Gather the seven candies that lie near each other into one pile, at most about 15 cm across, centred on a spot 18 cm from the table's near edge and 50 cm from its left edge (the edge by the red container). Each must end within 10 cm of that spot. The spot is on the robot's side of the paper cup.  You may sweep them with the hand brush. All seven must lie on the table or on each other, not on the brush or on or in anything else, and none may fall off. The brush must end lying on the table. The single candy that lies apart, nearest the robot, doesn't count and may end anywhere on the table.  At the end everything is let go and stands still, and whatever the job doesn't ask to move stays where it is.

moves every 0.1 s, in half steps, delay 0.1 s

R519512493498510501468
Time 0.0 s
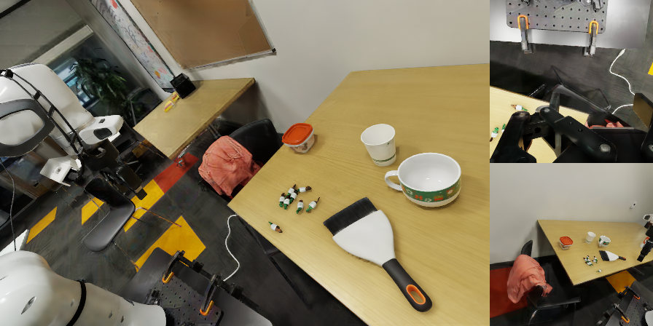C533 R377564359481598496418487555088e323476264

R537524485496520501468
R565540474493534503471
R585552464491542504480
R613570453489558504490
R631584446486570508500
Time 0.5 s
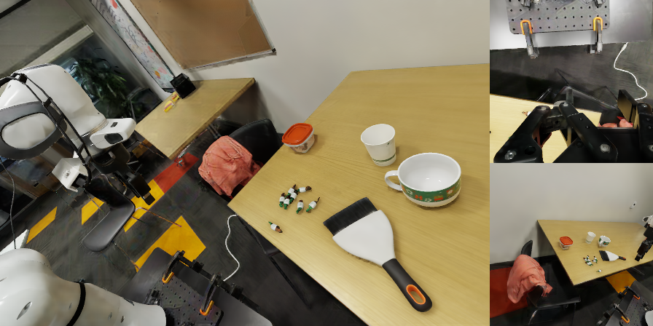C533 R385569356479598497427487567057e325473269

R648596440485578510500
R657600436484582513500
R665600437482582516500
R667600439482584516500
R669602442486584518500
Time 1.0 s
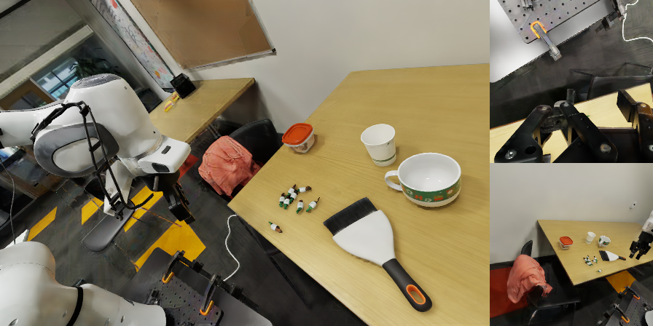C533 R411586344472596503468488594056e338466286

R669602444488584520500
R671604443489584521500
R673606443491584521500
R675608442494584522500
R677610441494584522500
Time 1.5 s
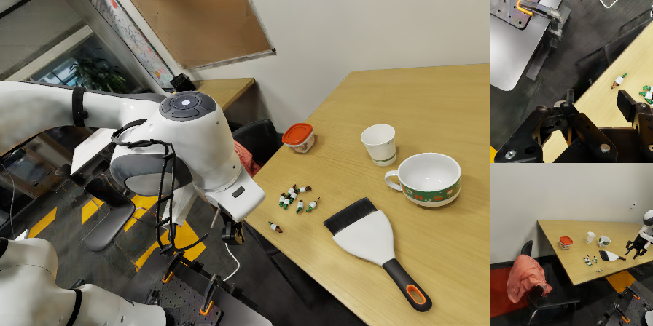C533 R439603333466592517522490597056e368469305

R674610440498584522500
R670608442501582523500
R669604444505582524500
R669602444507582523500
R664598448511578522500
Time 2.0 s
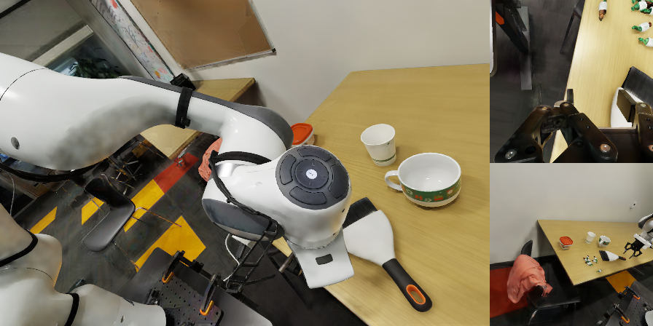C533 R470622320471589535570494571056e397486314

R658594453513576521500
R631576466513562516500
R604560476512548515500
R585544486511538511500
R574532492510534509500
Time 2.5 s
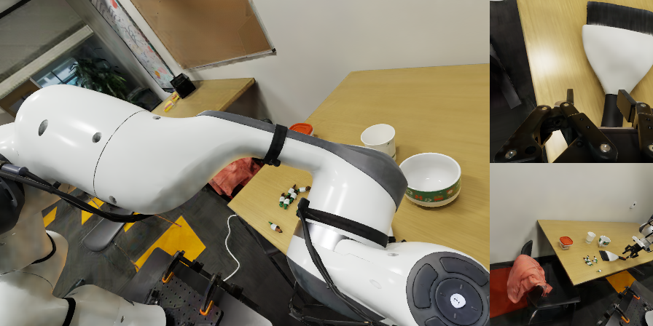C533 R493638310482585550593498537056e415507309

R553518498507524508500
R532508505507514508500
R518500508507508506500
R510494509507506506500
R506492509506506504500
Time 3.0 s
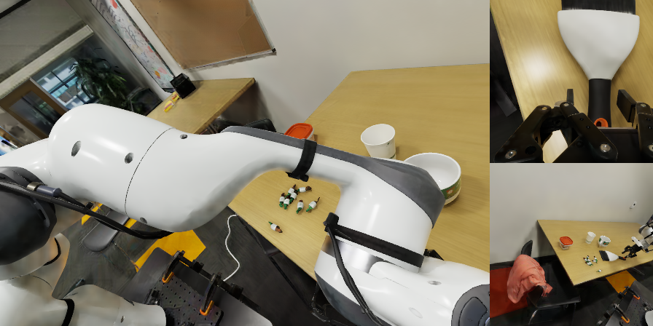C533 R501642309486584553596499527056e419514306

R505492507506506504500
R502494506505504502500
R501498502
hold
hold
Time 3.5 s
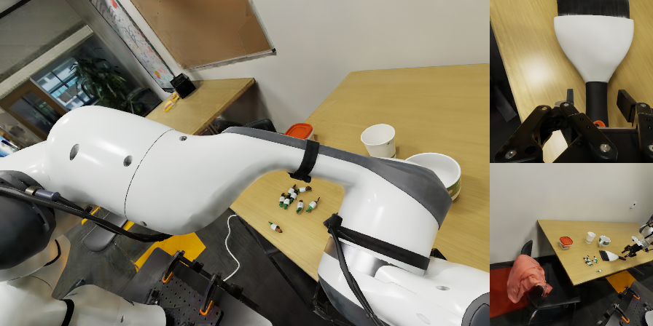C533 R501641310486582555597500525056e419515305

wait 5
R506512504
R510526509
R514544514498502501500
R517558517
R515562516
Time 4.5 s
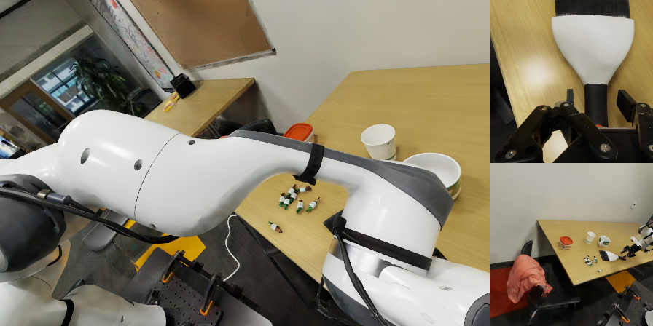C533 R502644312485581556597501525056e420517305

R512560515
R511552511
R509542507
R512528502
R512516497
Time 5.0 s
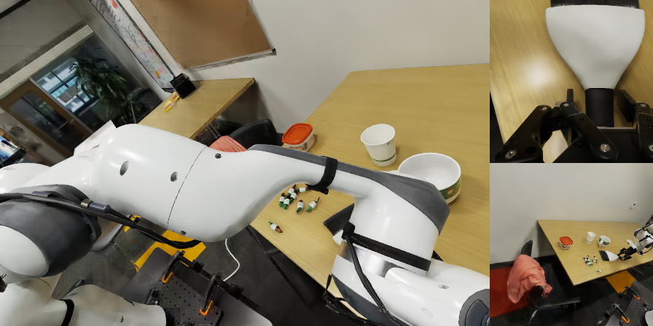C533 R502653315484581556597502525056e423523306

R513508495
R510506494
R510506494
R507506495
R503504497
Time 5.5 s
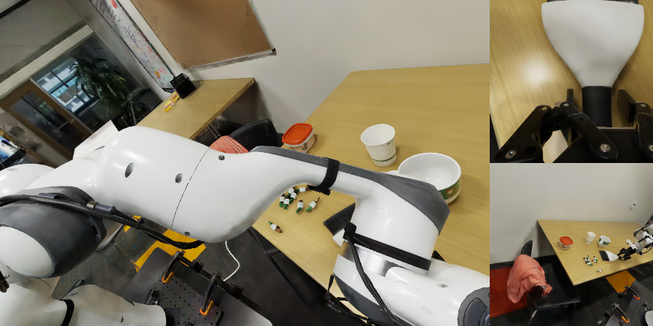C533 R503654315485582556597501524056e423525306

hold
hold
hold
hold
R498500501500500500460
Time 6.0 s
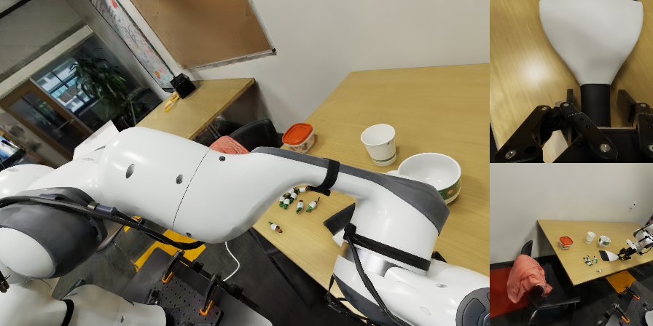C533 R503655315486582555597500524056e423525306

R498498501500500500460
R498498501500500500460
R498498501500500500460
R498498501500500500465
R498498501500500500465
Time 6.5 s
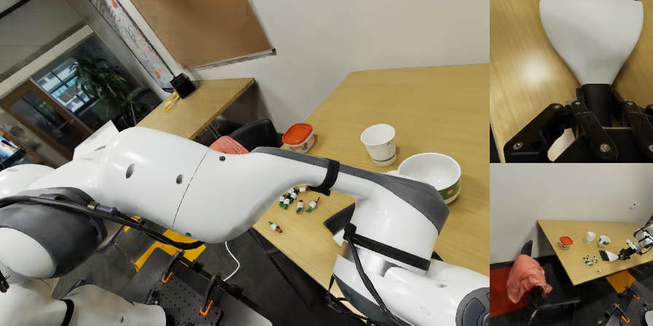C533 R503655315486582555597500524035e423525306

R498480501498500501465
R498464501497500499490
R494430507490500497490
R486398514486498497490
R461380543473494496490
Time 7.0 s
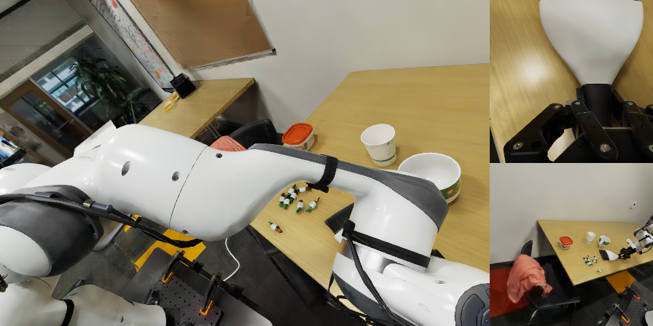C533 R505652315488583554597499523036e421522308

R440374571464490495490
R414378603456488492490
R396384618451486489490
R383390623450486487490
R379394619449486486490
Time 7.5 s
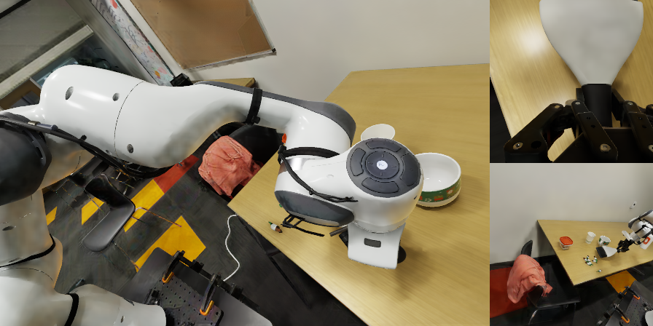C533 R499633331491594532595499530036e409502323

R383400613451486485490
R387402607450486483490
R394408606451486480490
R398412607453486478490
R402418612454486475490
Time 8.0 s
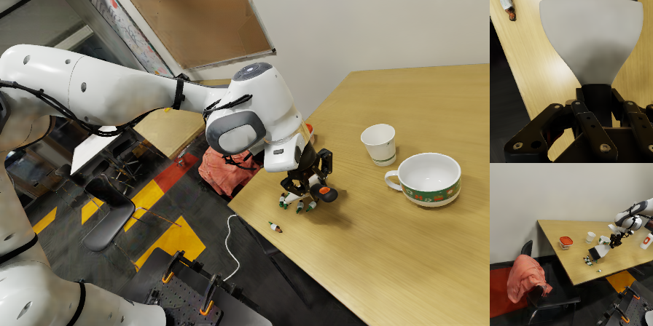C533 R481618357500600498592501540036e385486339

R407422612454486475490
R412430614451486474490
R414436614449486475490
R421450611449488473490
R436460611447488469490
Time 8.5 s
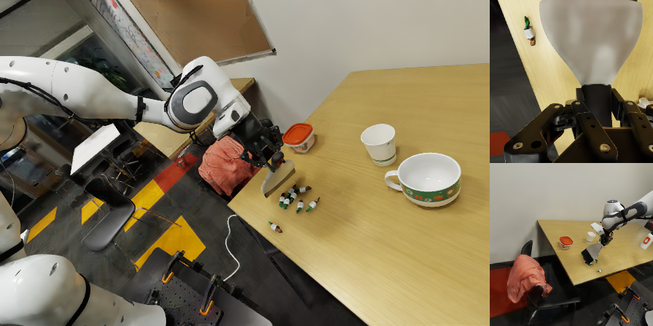C533 R461607383517594470587500550036e364483349

R456474597452488470490
R473482584454490471490
R492482557464494475490
R504478537473496481490
R514474518482498486490
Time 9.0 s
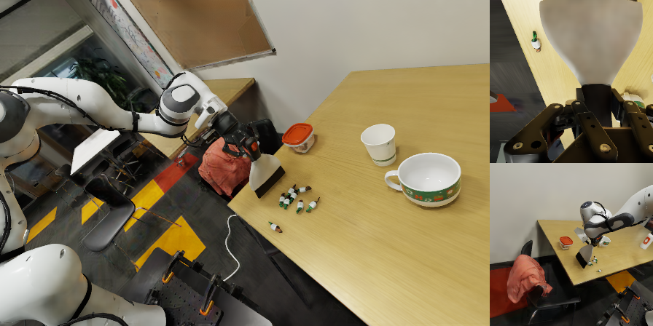C533 R449607401532582452583501556036e352491361

R517468504486500491490
R516466498489502494490
R513468495491502495490
R513470495492500497490
R513472495492500497490
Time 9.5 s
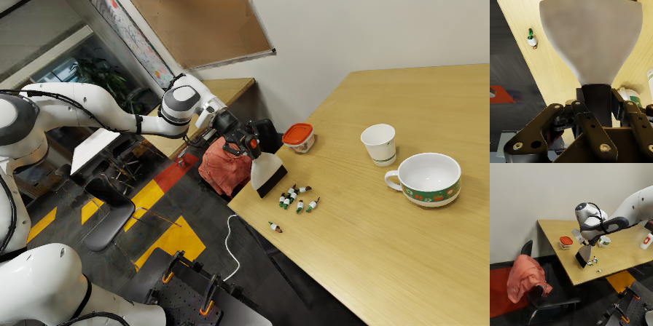C533 R449607403535578449583500556036e351495365

R509476496494500496490
R506484500
R502492499
hold
hold
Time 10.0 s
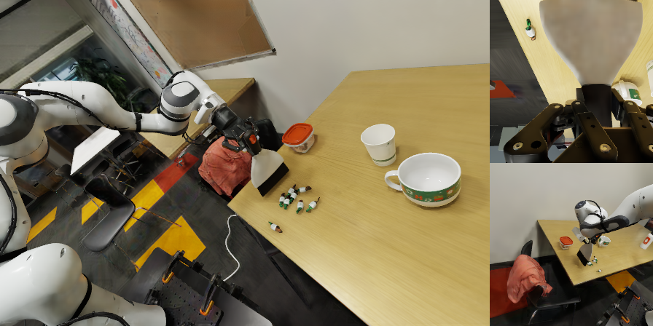C533 R451603403536576446583500556036e351495364

hold
hold
hold
hold
hold
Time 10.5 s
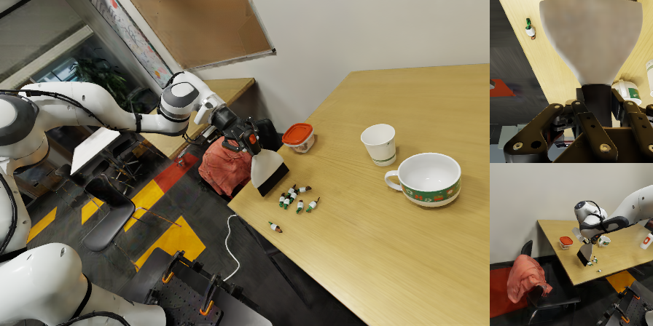C533 R451603403537576446583500556036e350495365

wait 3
R500512496503498501490
R503522492503496501490
R506536487504498500490
R511548485
R525548471504500500490
R537544457
R552532441507502502490
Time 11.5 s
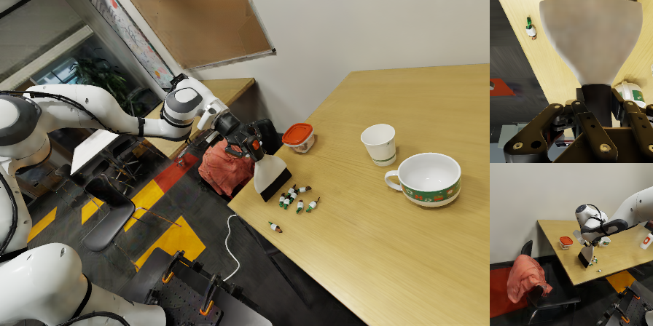C533 R452608399537575445583501556036e351496365

R560520429507500502490
R564512421507498502490
R562508418506496504490
R558508417506496504490
R554508419507494506490
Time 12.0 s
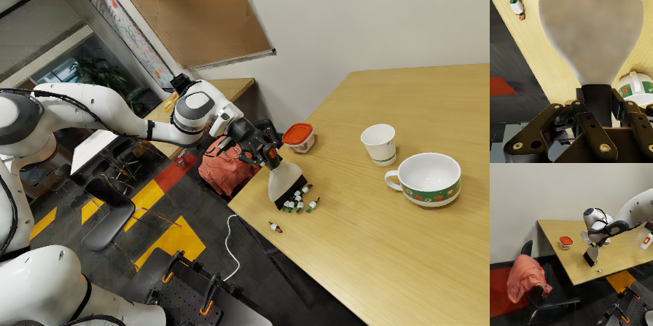C533 R463610384537574444584499554036e355496365

R552506419507494506490
R551506417509494507490
R551504417509494507490
R551504417509494507490
R552504419509494505490
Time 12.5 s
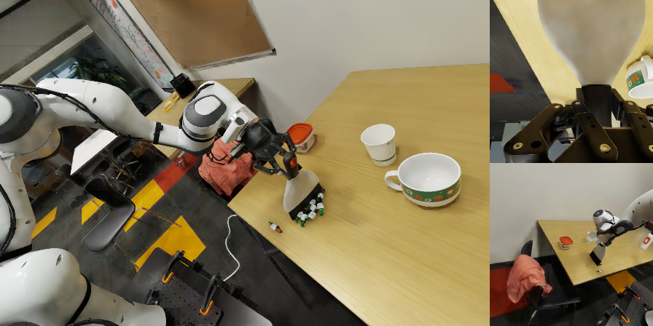C533 R475611367536574444584499554036e361495363

R553504421509494505490
R553504421509494505490
R554504423509494505490
R555504422509494505490
R555504422507494506490
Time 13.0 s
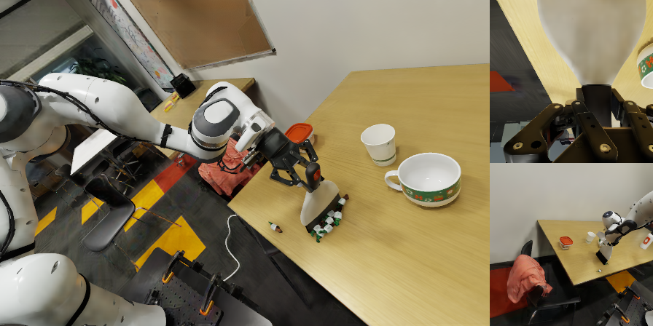C533 R485611351536575444584499554036e368495360

R554502425506492504490
R554502429506492504490
R546504443506492504490
R540504454505494502490
R527504476505494502490
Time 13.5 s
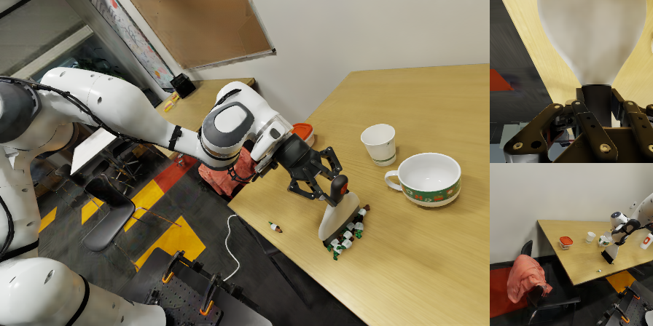C533 R495611336535576445584500554036e375495357

R517504493505492502490
R508490510505492502490
R504474520504492500490
R492456523505498502490
R482438524507502502490
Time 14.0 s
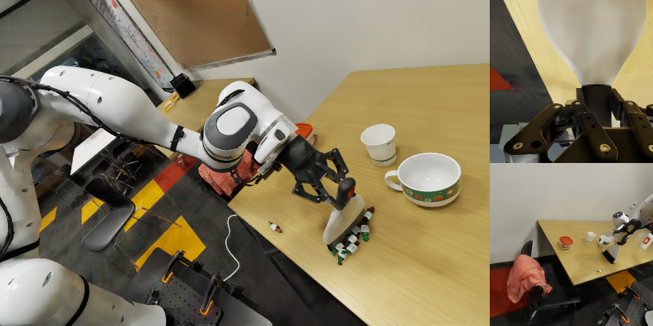C533 R496610334535576445584500554036e377494356

R458444497510526505490
R439456470513548506490
R418476444517570506490
R410490430519582505490
R400498427522588502490
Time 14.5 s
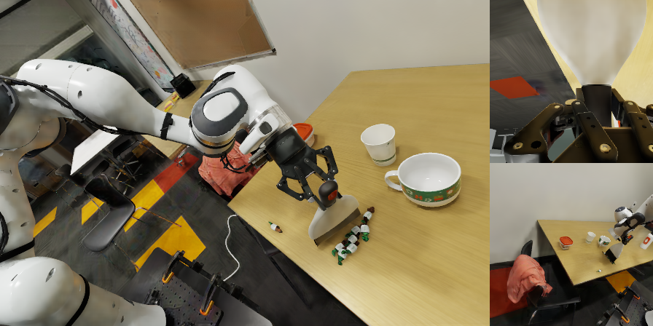C533 R488603328520577440595500532036e374490352

R397502429524592501490
R389506436525594499490
R382508441525596497490
R378510451526596494490
R373512462525596492490
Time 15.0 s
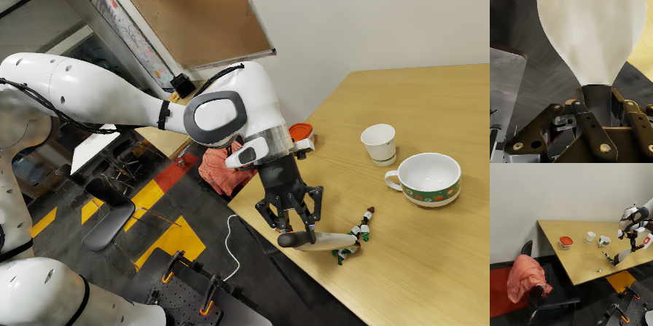C533 R468603312486582445596498473036e374486348

R383514475524586490490
R390514489522578491490
R414516506520562492490
R433516516519548493490
R459512522515530494490
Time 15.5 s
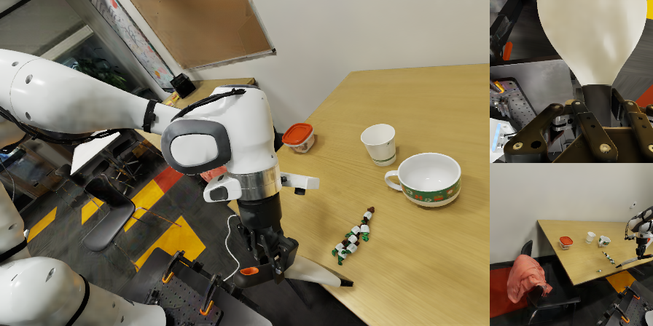C533 R450606304467587463572497430036e373480341

R479506523511518496490
R492502523510510494490
R498500522509506494490
R501498519509506494490
R503500518510504494490
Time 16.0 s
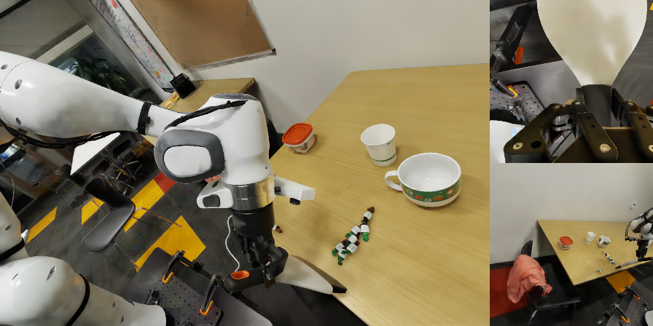C533 R445607305465587466566498425036e372479338

R503500514509504496490
R504500509507502497490
R504502505505502496490
R503502503
hold
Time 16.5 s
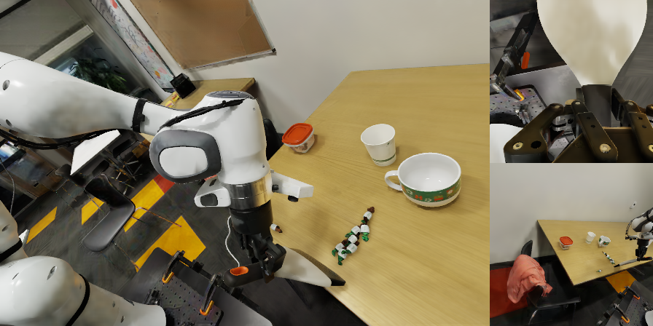C533 R446607307466589471564500423036e371477336

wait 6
R501500497
R502500495
R502500495
R506512498496498501490
R511524500493496503490
R517538504491496506490
R523548508490496508490
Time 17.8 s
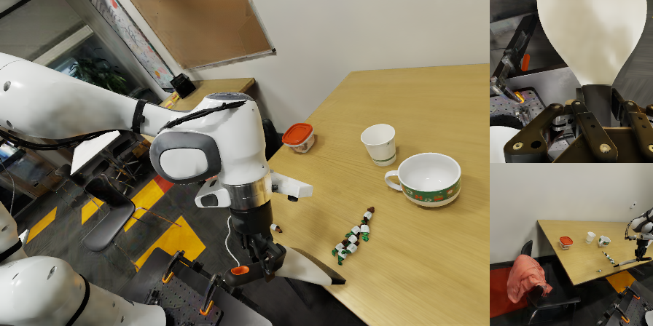C533 R445608308466589471565499424036e372478336

R535544512490498508490
R544536515492498507490
R549524520494498507490
R548514524498500507490
R546506529499500509490
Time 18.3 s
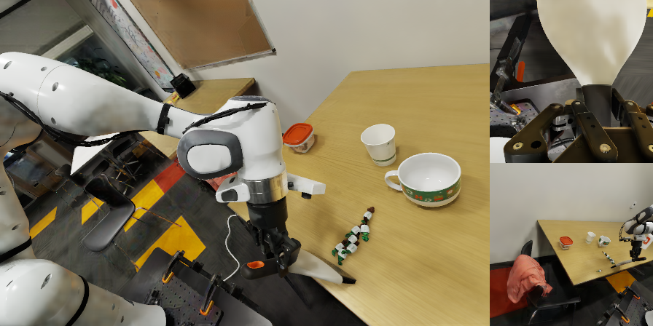C533 R451614311466588466565496425036e377485344

R544502530502500510490
R543502533502500510490
R541504533502500510490
R541506533502500510490
R541508533502500510490
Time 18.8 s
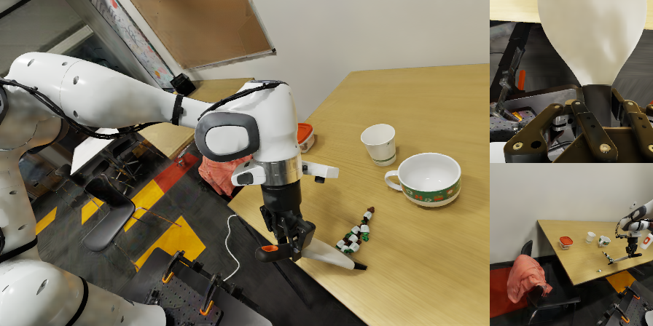C533 R460614317467588466566495425036e381490347

R541508533502500510490
R541508533502502510490
R536506531502502510490
R530506527500502511490
R518506519499502509490
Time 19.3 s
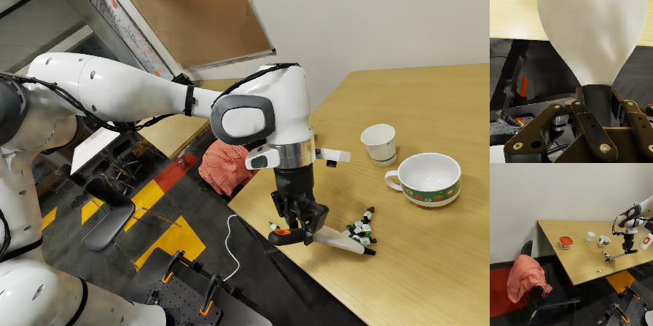C533 R468613323467588466566496425036e385494349

R507506512499502509490
R495492504501502508490
R487476499502502510490
R478456500504498509490
R472438500503494507490
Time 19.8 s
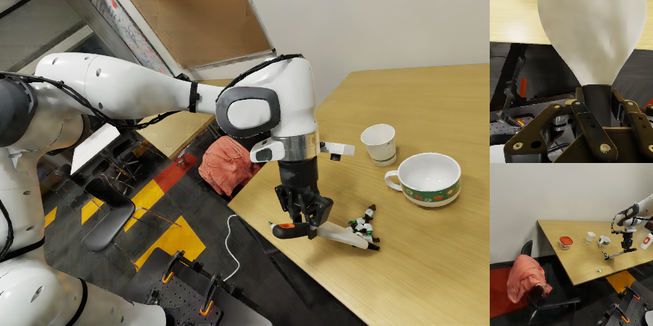C533 R470612325467587465566495425036e386495350

R459444522505474507490
R446458543509456505490
R433482571512436504490
R433502587515420500490
R437512598516410502490
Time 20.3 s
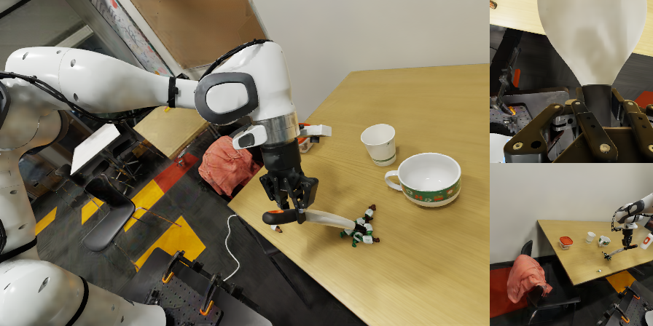C533 R467604331476588459580495441036e378489348

R443518602519406503490
R454518608519406505490
R463520613520406507490
R472516621519408510490
R479514622517412510490
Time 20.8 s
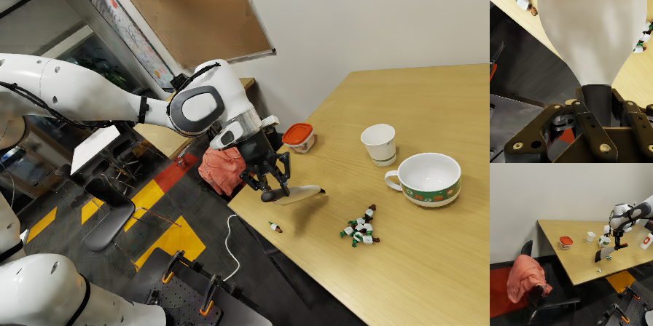C533 R461608354502592460600495494036e366481346

R486510607514424509490
R489506588510436509490
R492502561507452508490
R494500545505462507490
R499498524503474507490
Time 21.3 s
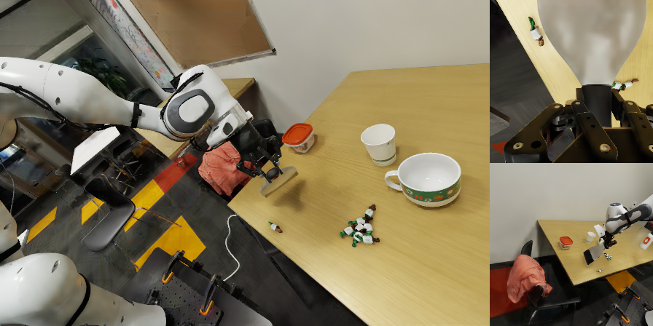C533 R460610374514595471594496534036e364480345

R499496509500484506490
R500496500500490506490
R500496496500492506490
R500498496500492504490
R500498494500494504490
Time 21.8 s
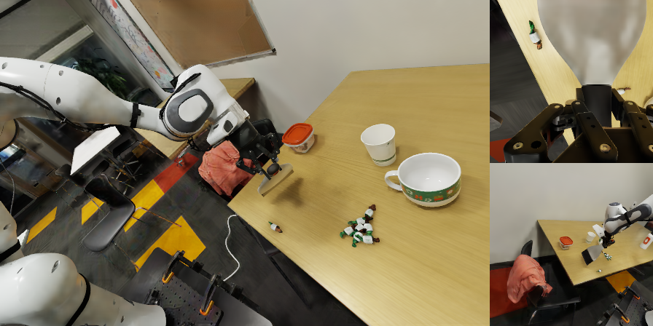C533 R459610377515595473592497540036e364480345

R500498496500496504490
R499498496
R497498497
R496498500
R496500500
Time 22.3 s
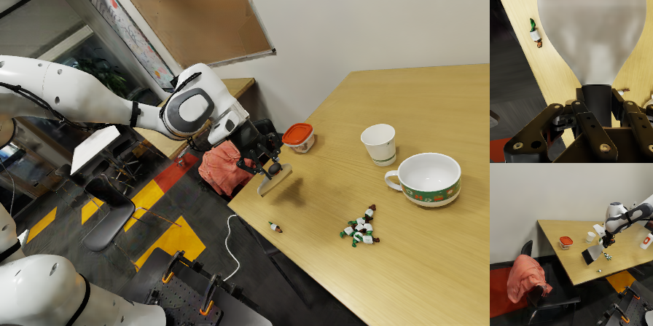C533 R460609376515595474591498542036e365480344

R495502498
R497502497
R499500496
hold
hold
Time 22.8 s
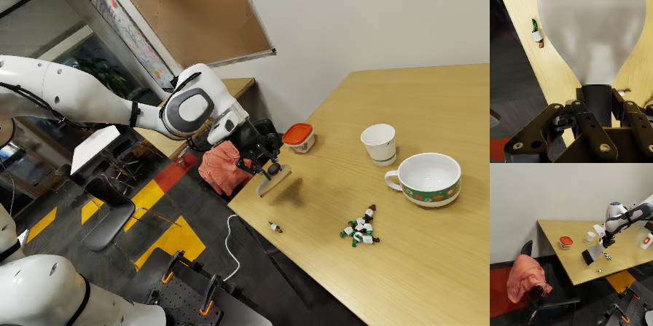C533 R459609376514595473591499542036e365480344

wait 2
R503510497506500504490
R505522491514500508490
R508556486534500517490
R512584482552500523490
R512616480567500527490
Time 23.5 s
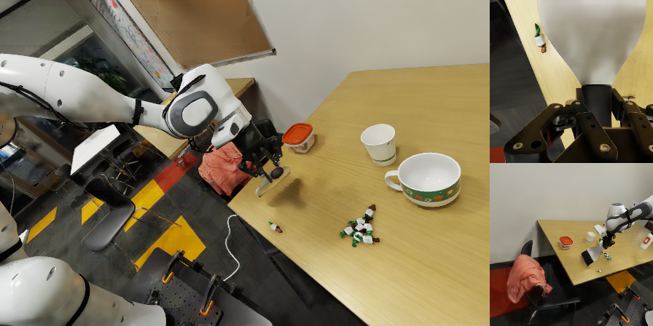C533 R459613376507598481591501542036e369480342

R513634478574500531490
R510644487574500529490
R507652497570502526490
R509642507555502519490
R507630517543502515490
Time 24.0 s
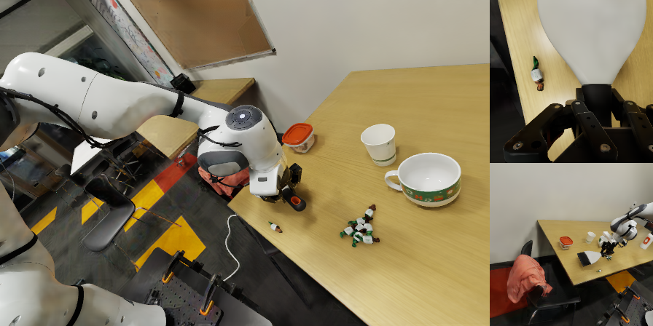C533 R459634373486595528590501543036e389487334

R504608520529502512490
R501588519519502510490
R499572513512504508490
R498562505509504507490
R497550499507504506490
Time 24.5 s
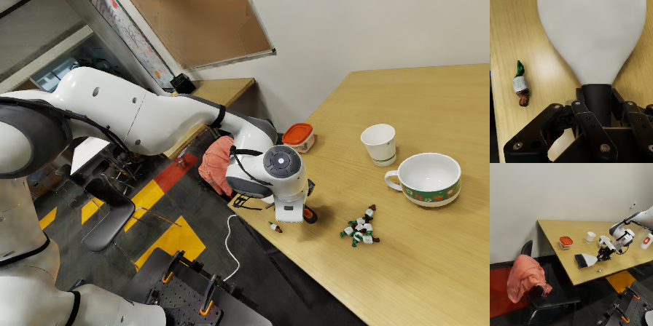C533 R460648376479588543590499544036e403498332

R497540493504504505490
R496534491501506504490
R494530491499506503490
R492528490499506503490
R492526490
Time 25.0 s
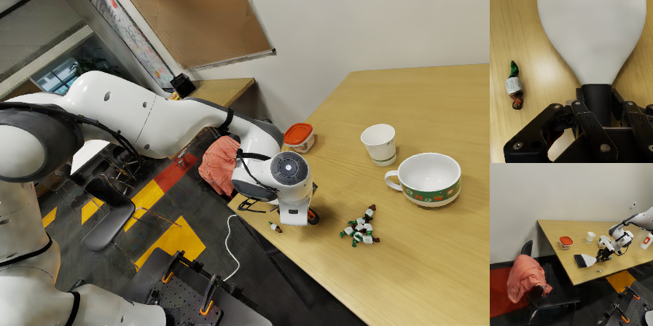C533 R460651377478586546590500544036e405501331

R496520491
R500512494
R505504496
R506498498
R504498499
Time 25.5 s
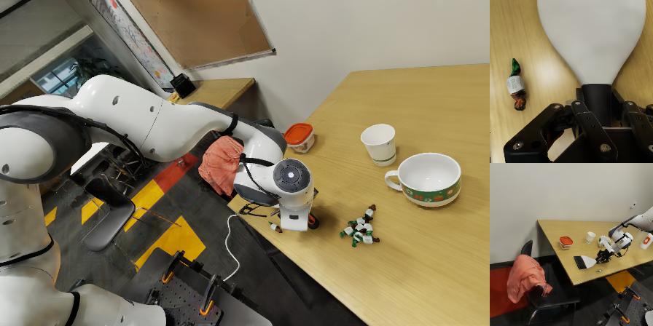C533 R459654376478586546591501542036e406503332

hold
hold
hold
hold
R497498499500500500527
R497498499500500500527
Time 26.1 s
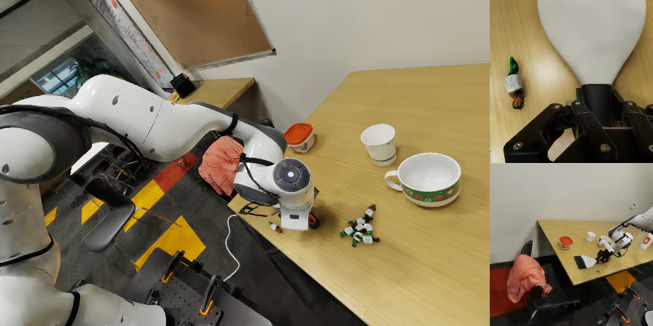C533 R460654376478586546591500542036e406503332

R497498499500500500527
R497498499500500500519
R499484496500498500510
R499472492
R503440486498496501500
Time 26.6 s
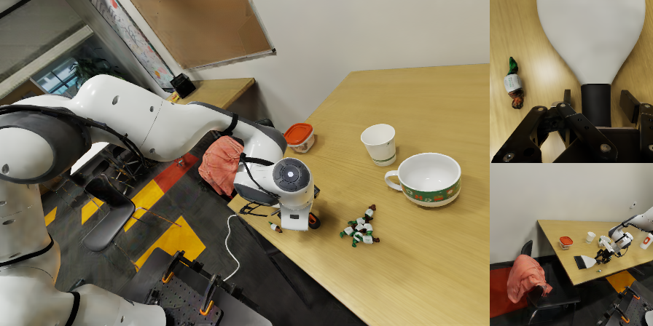C533 R460654376479586546591500542062e406502332

R504410477496496500500
R493384481481496495500
R479368491466498490500
R464360512448500484500
R456362526437502476500
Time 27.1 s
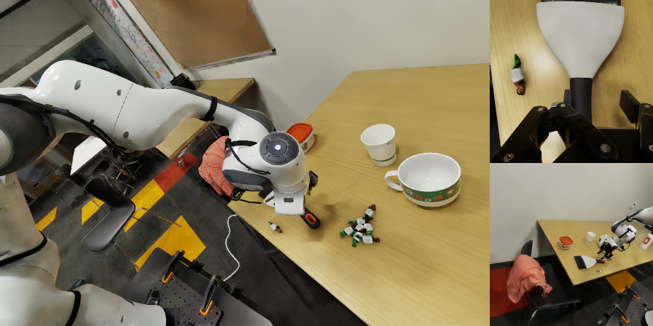C533 R464639374483591537590499544062e398493331

R455380528440504474500
R461400520447504476500
R472432500460504481500
R485454484471506488500
R495476476483506494500
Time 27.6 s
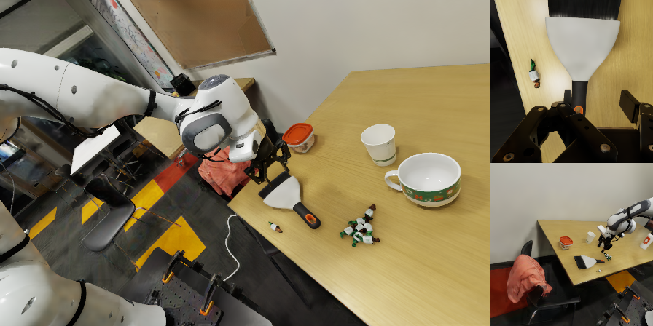C533 R459619382498600506589499546062e378481336

R497488475488504498500
R497492475491504499500
R495494481494502500500
R492494486494502500500
R491492488
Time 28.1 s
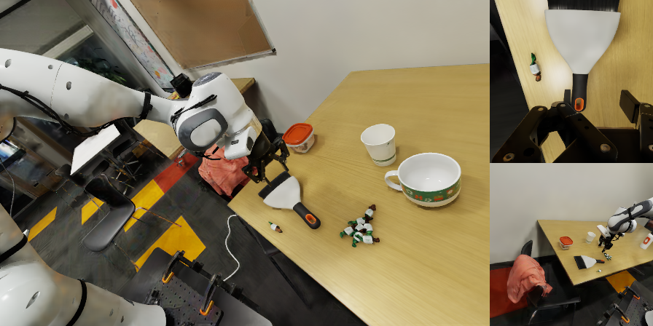C533 R459618380500600502590499544062e376480337

R492492490
R493492494
R494494496
R497496497
hold
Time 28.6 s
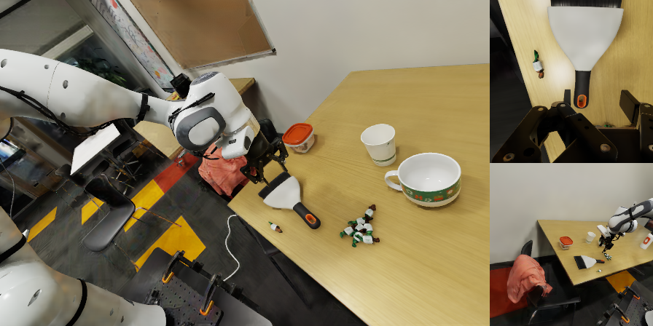C533 R458617379500600500590500544062e375479336

hold
hold
hold
hold
hold
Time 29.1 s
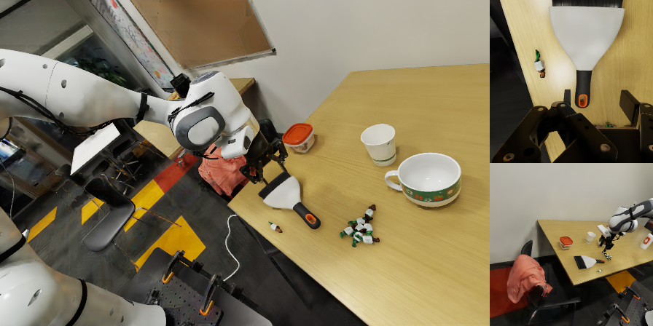C533 R458617379500600499590500544062e375479336

hold
hold
hold
hold
hold
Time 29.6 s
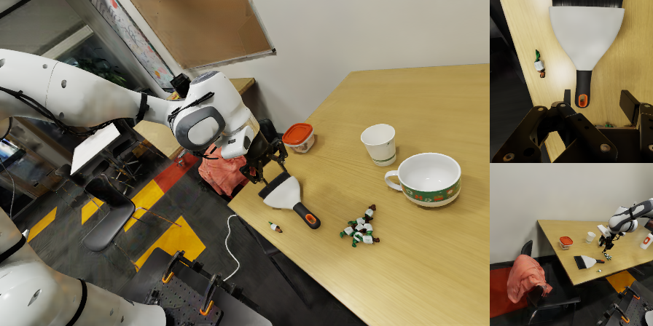C533 R458617379500600499590500544062e375479336

hold
hold
hold
hold
hold
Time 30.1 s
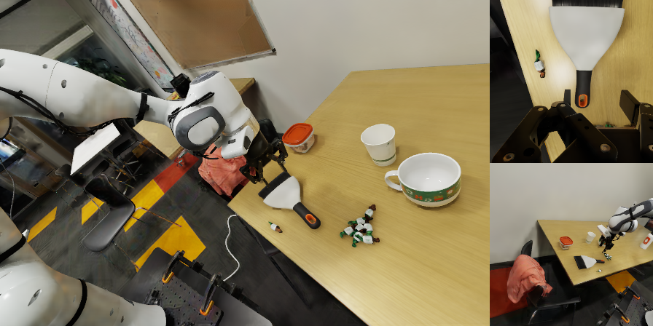C533 R458617379500600499590500544062e375479336

done
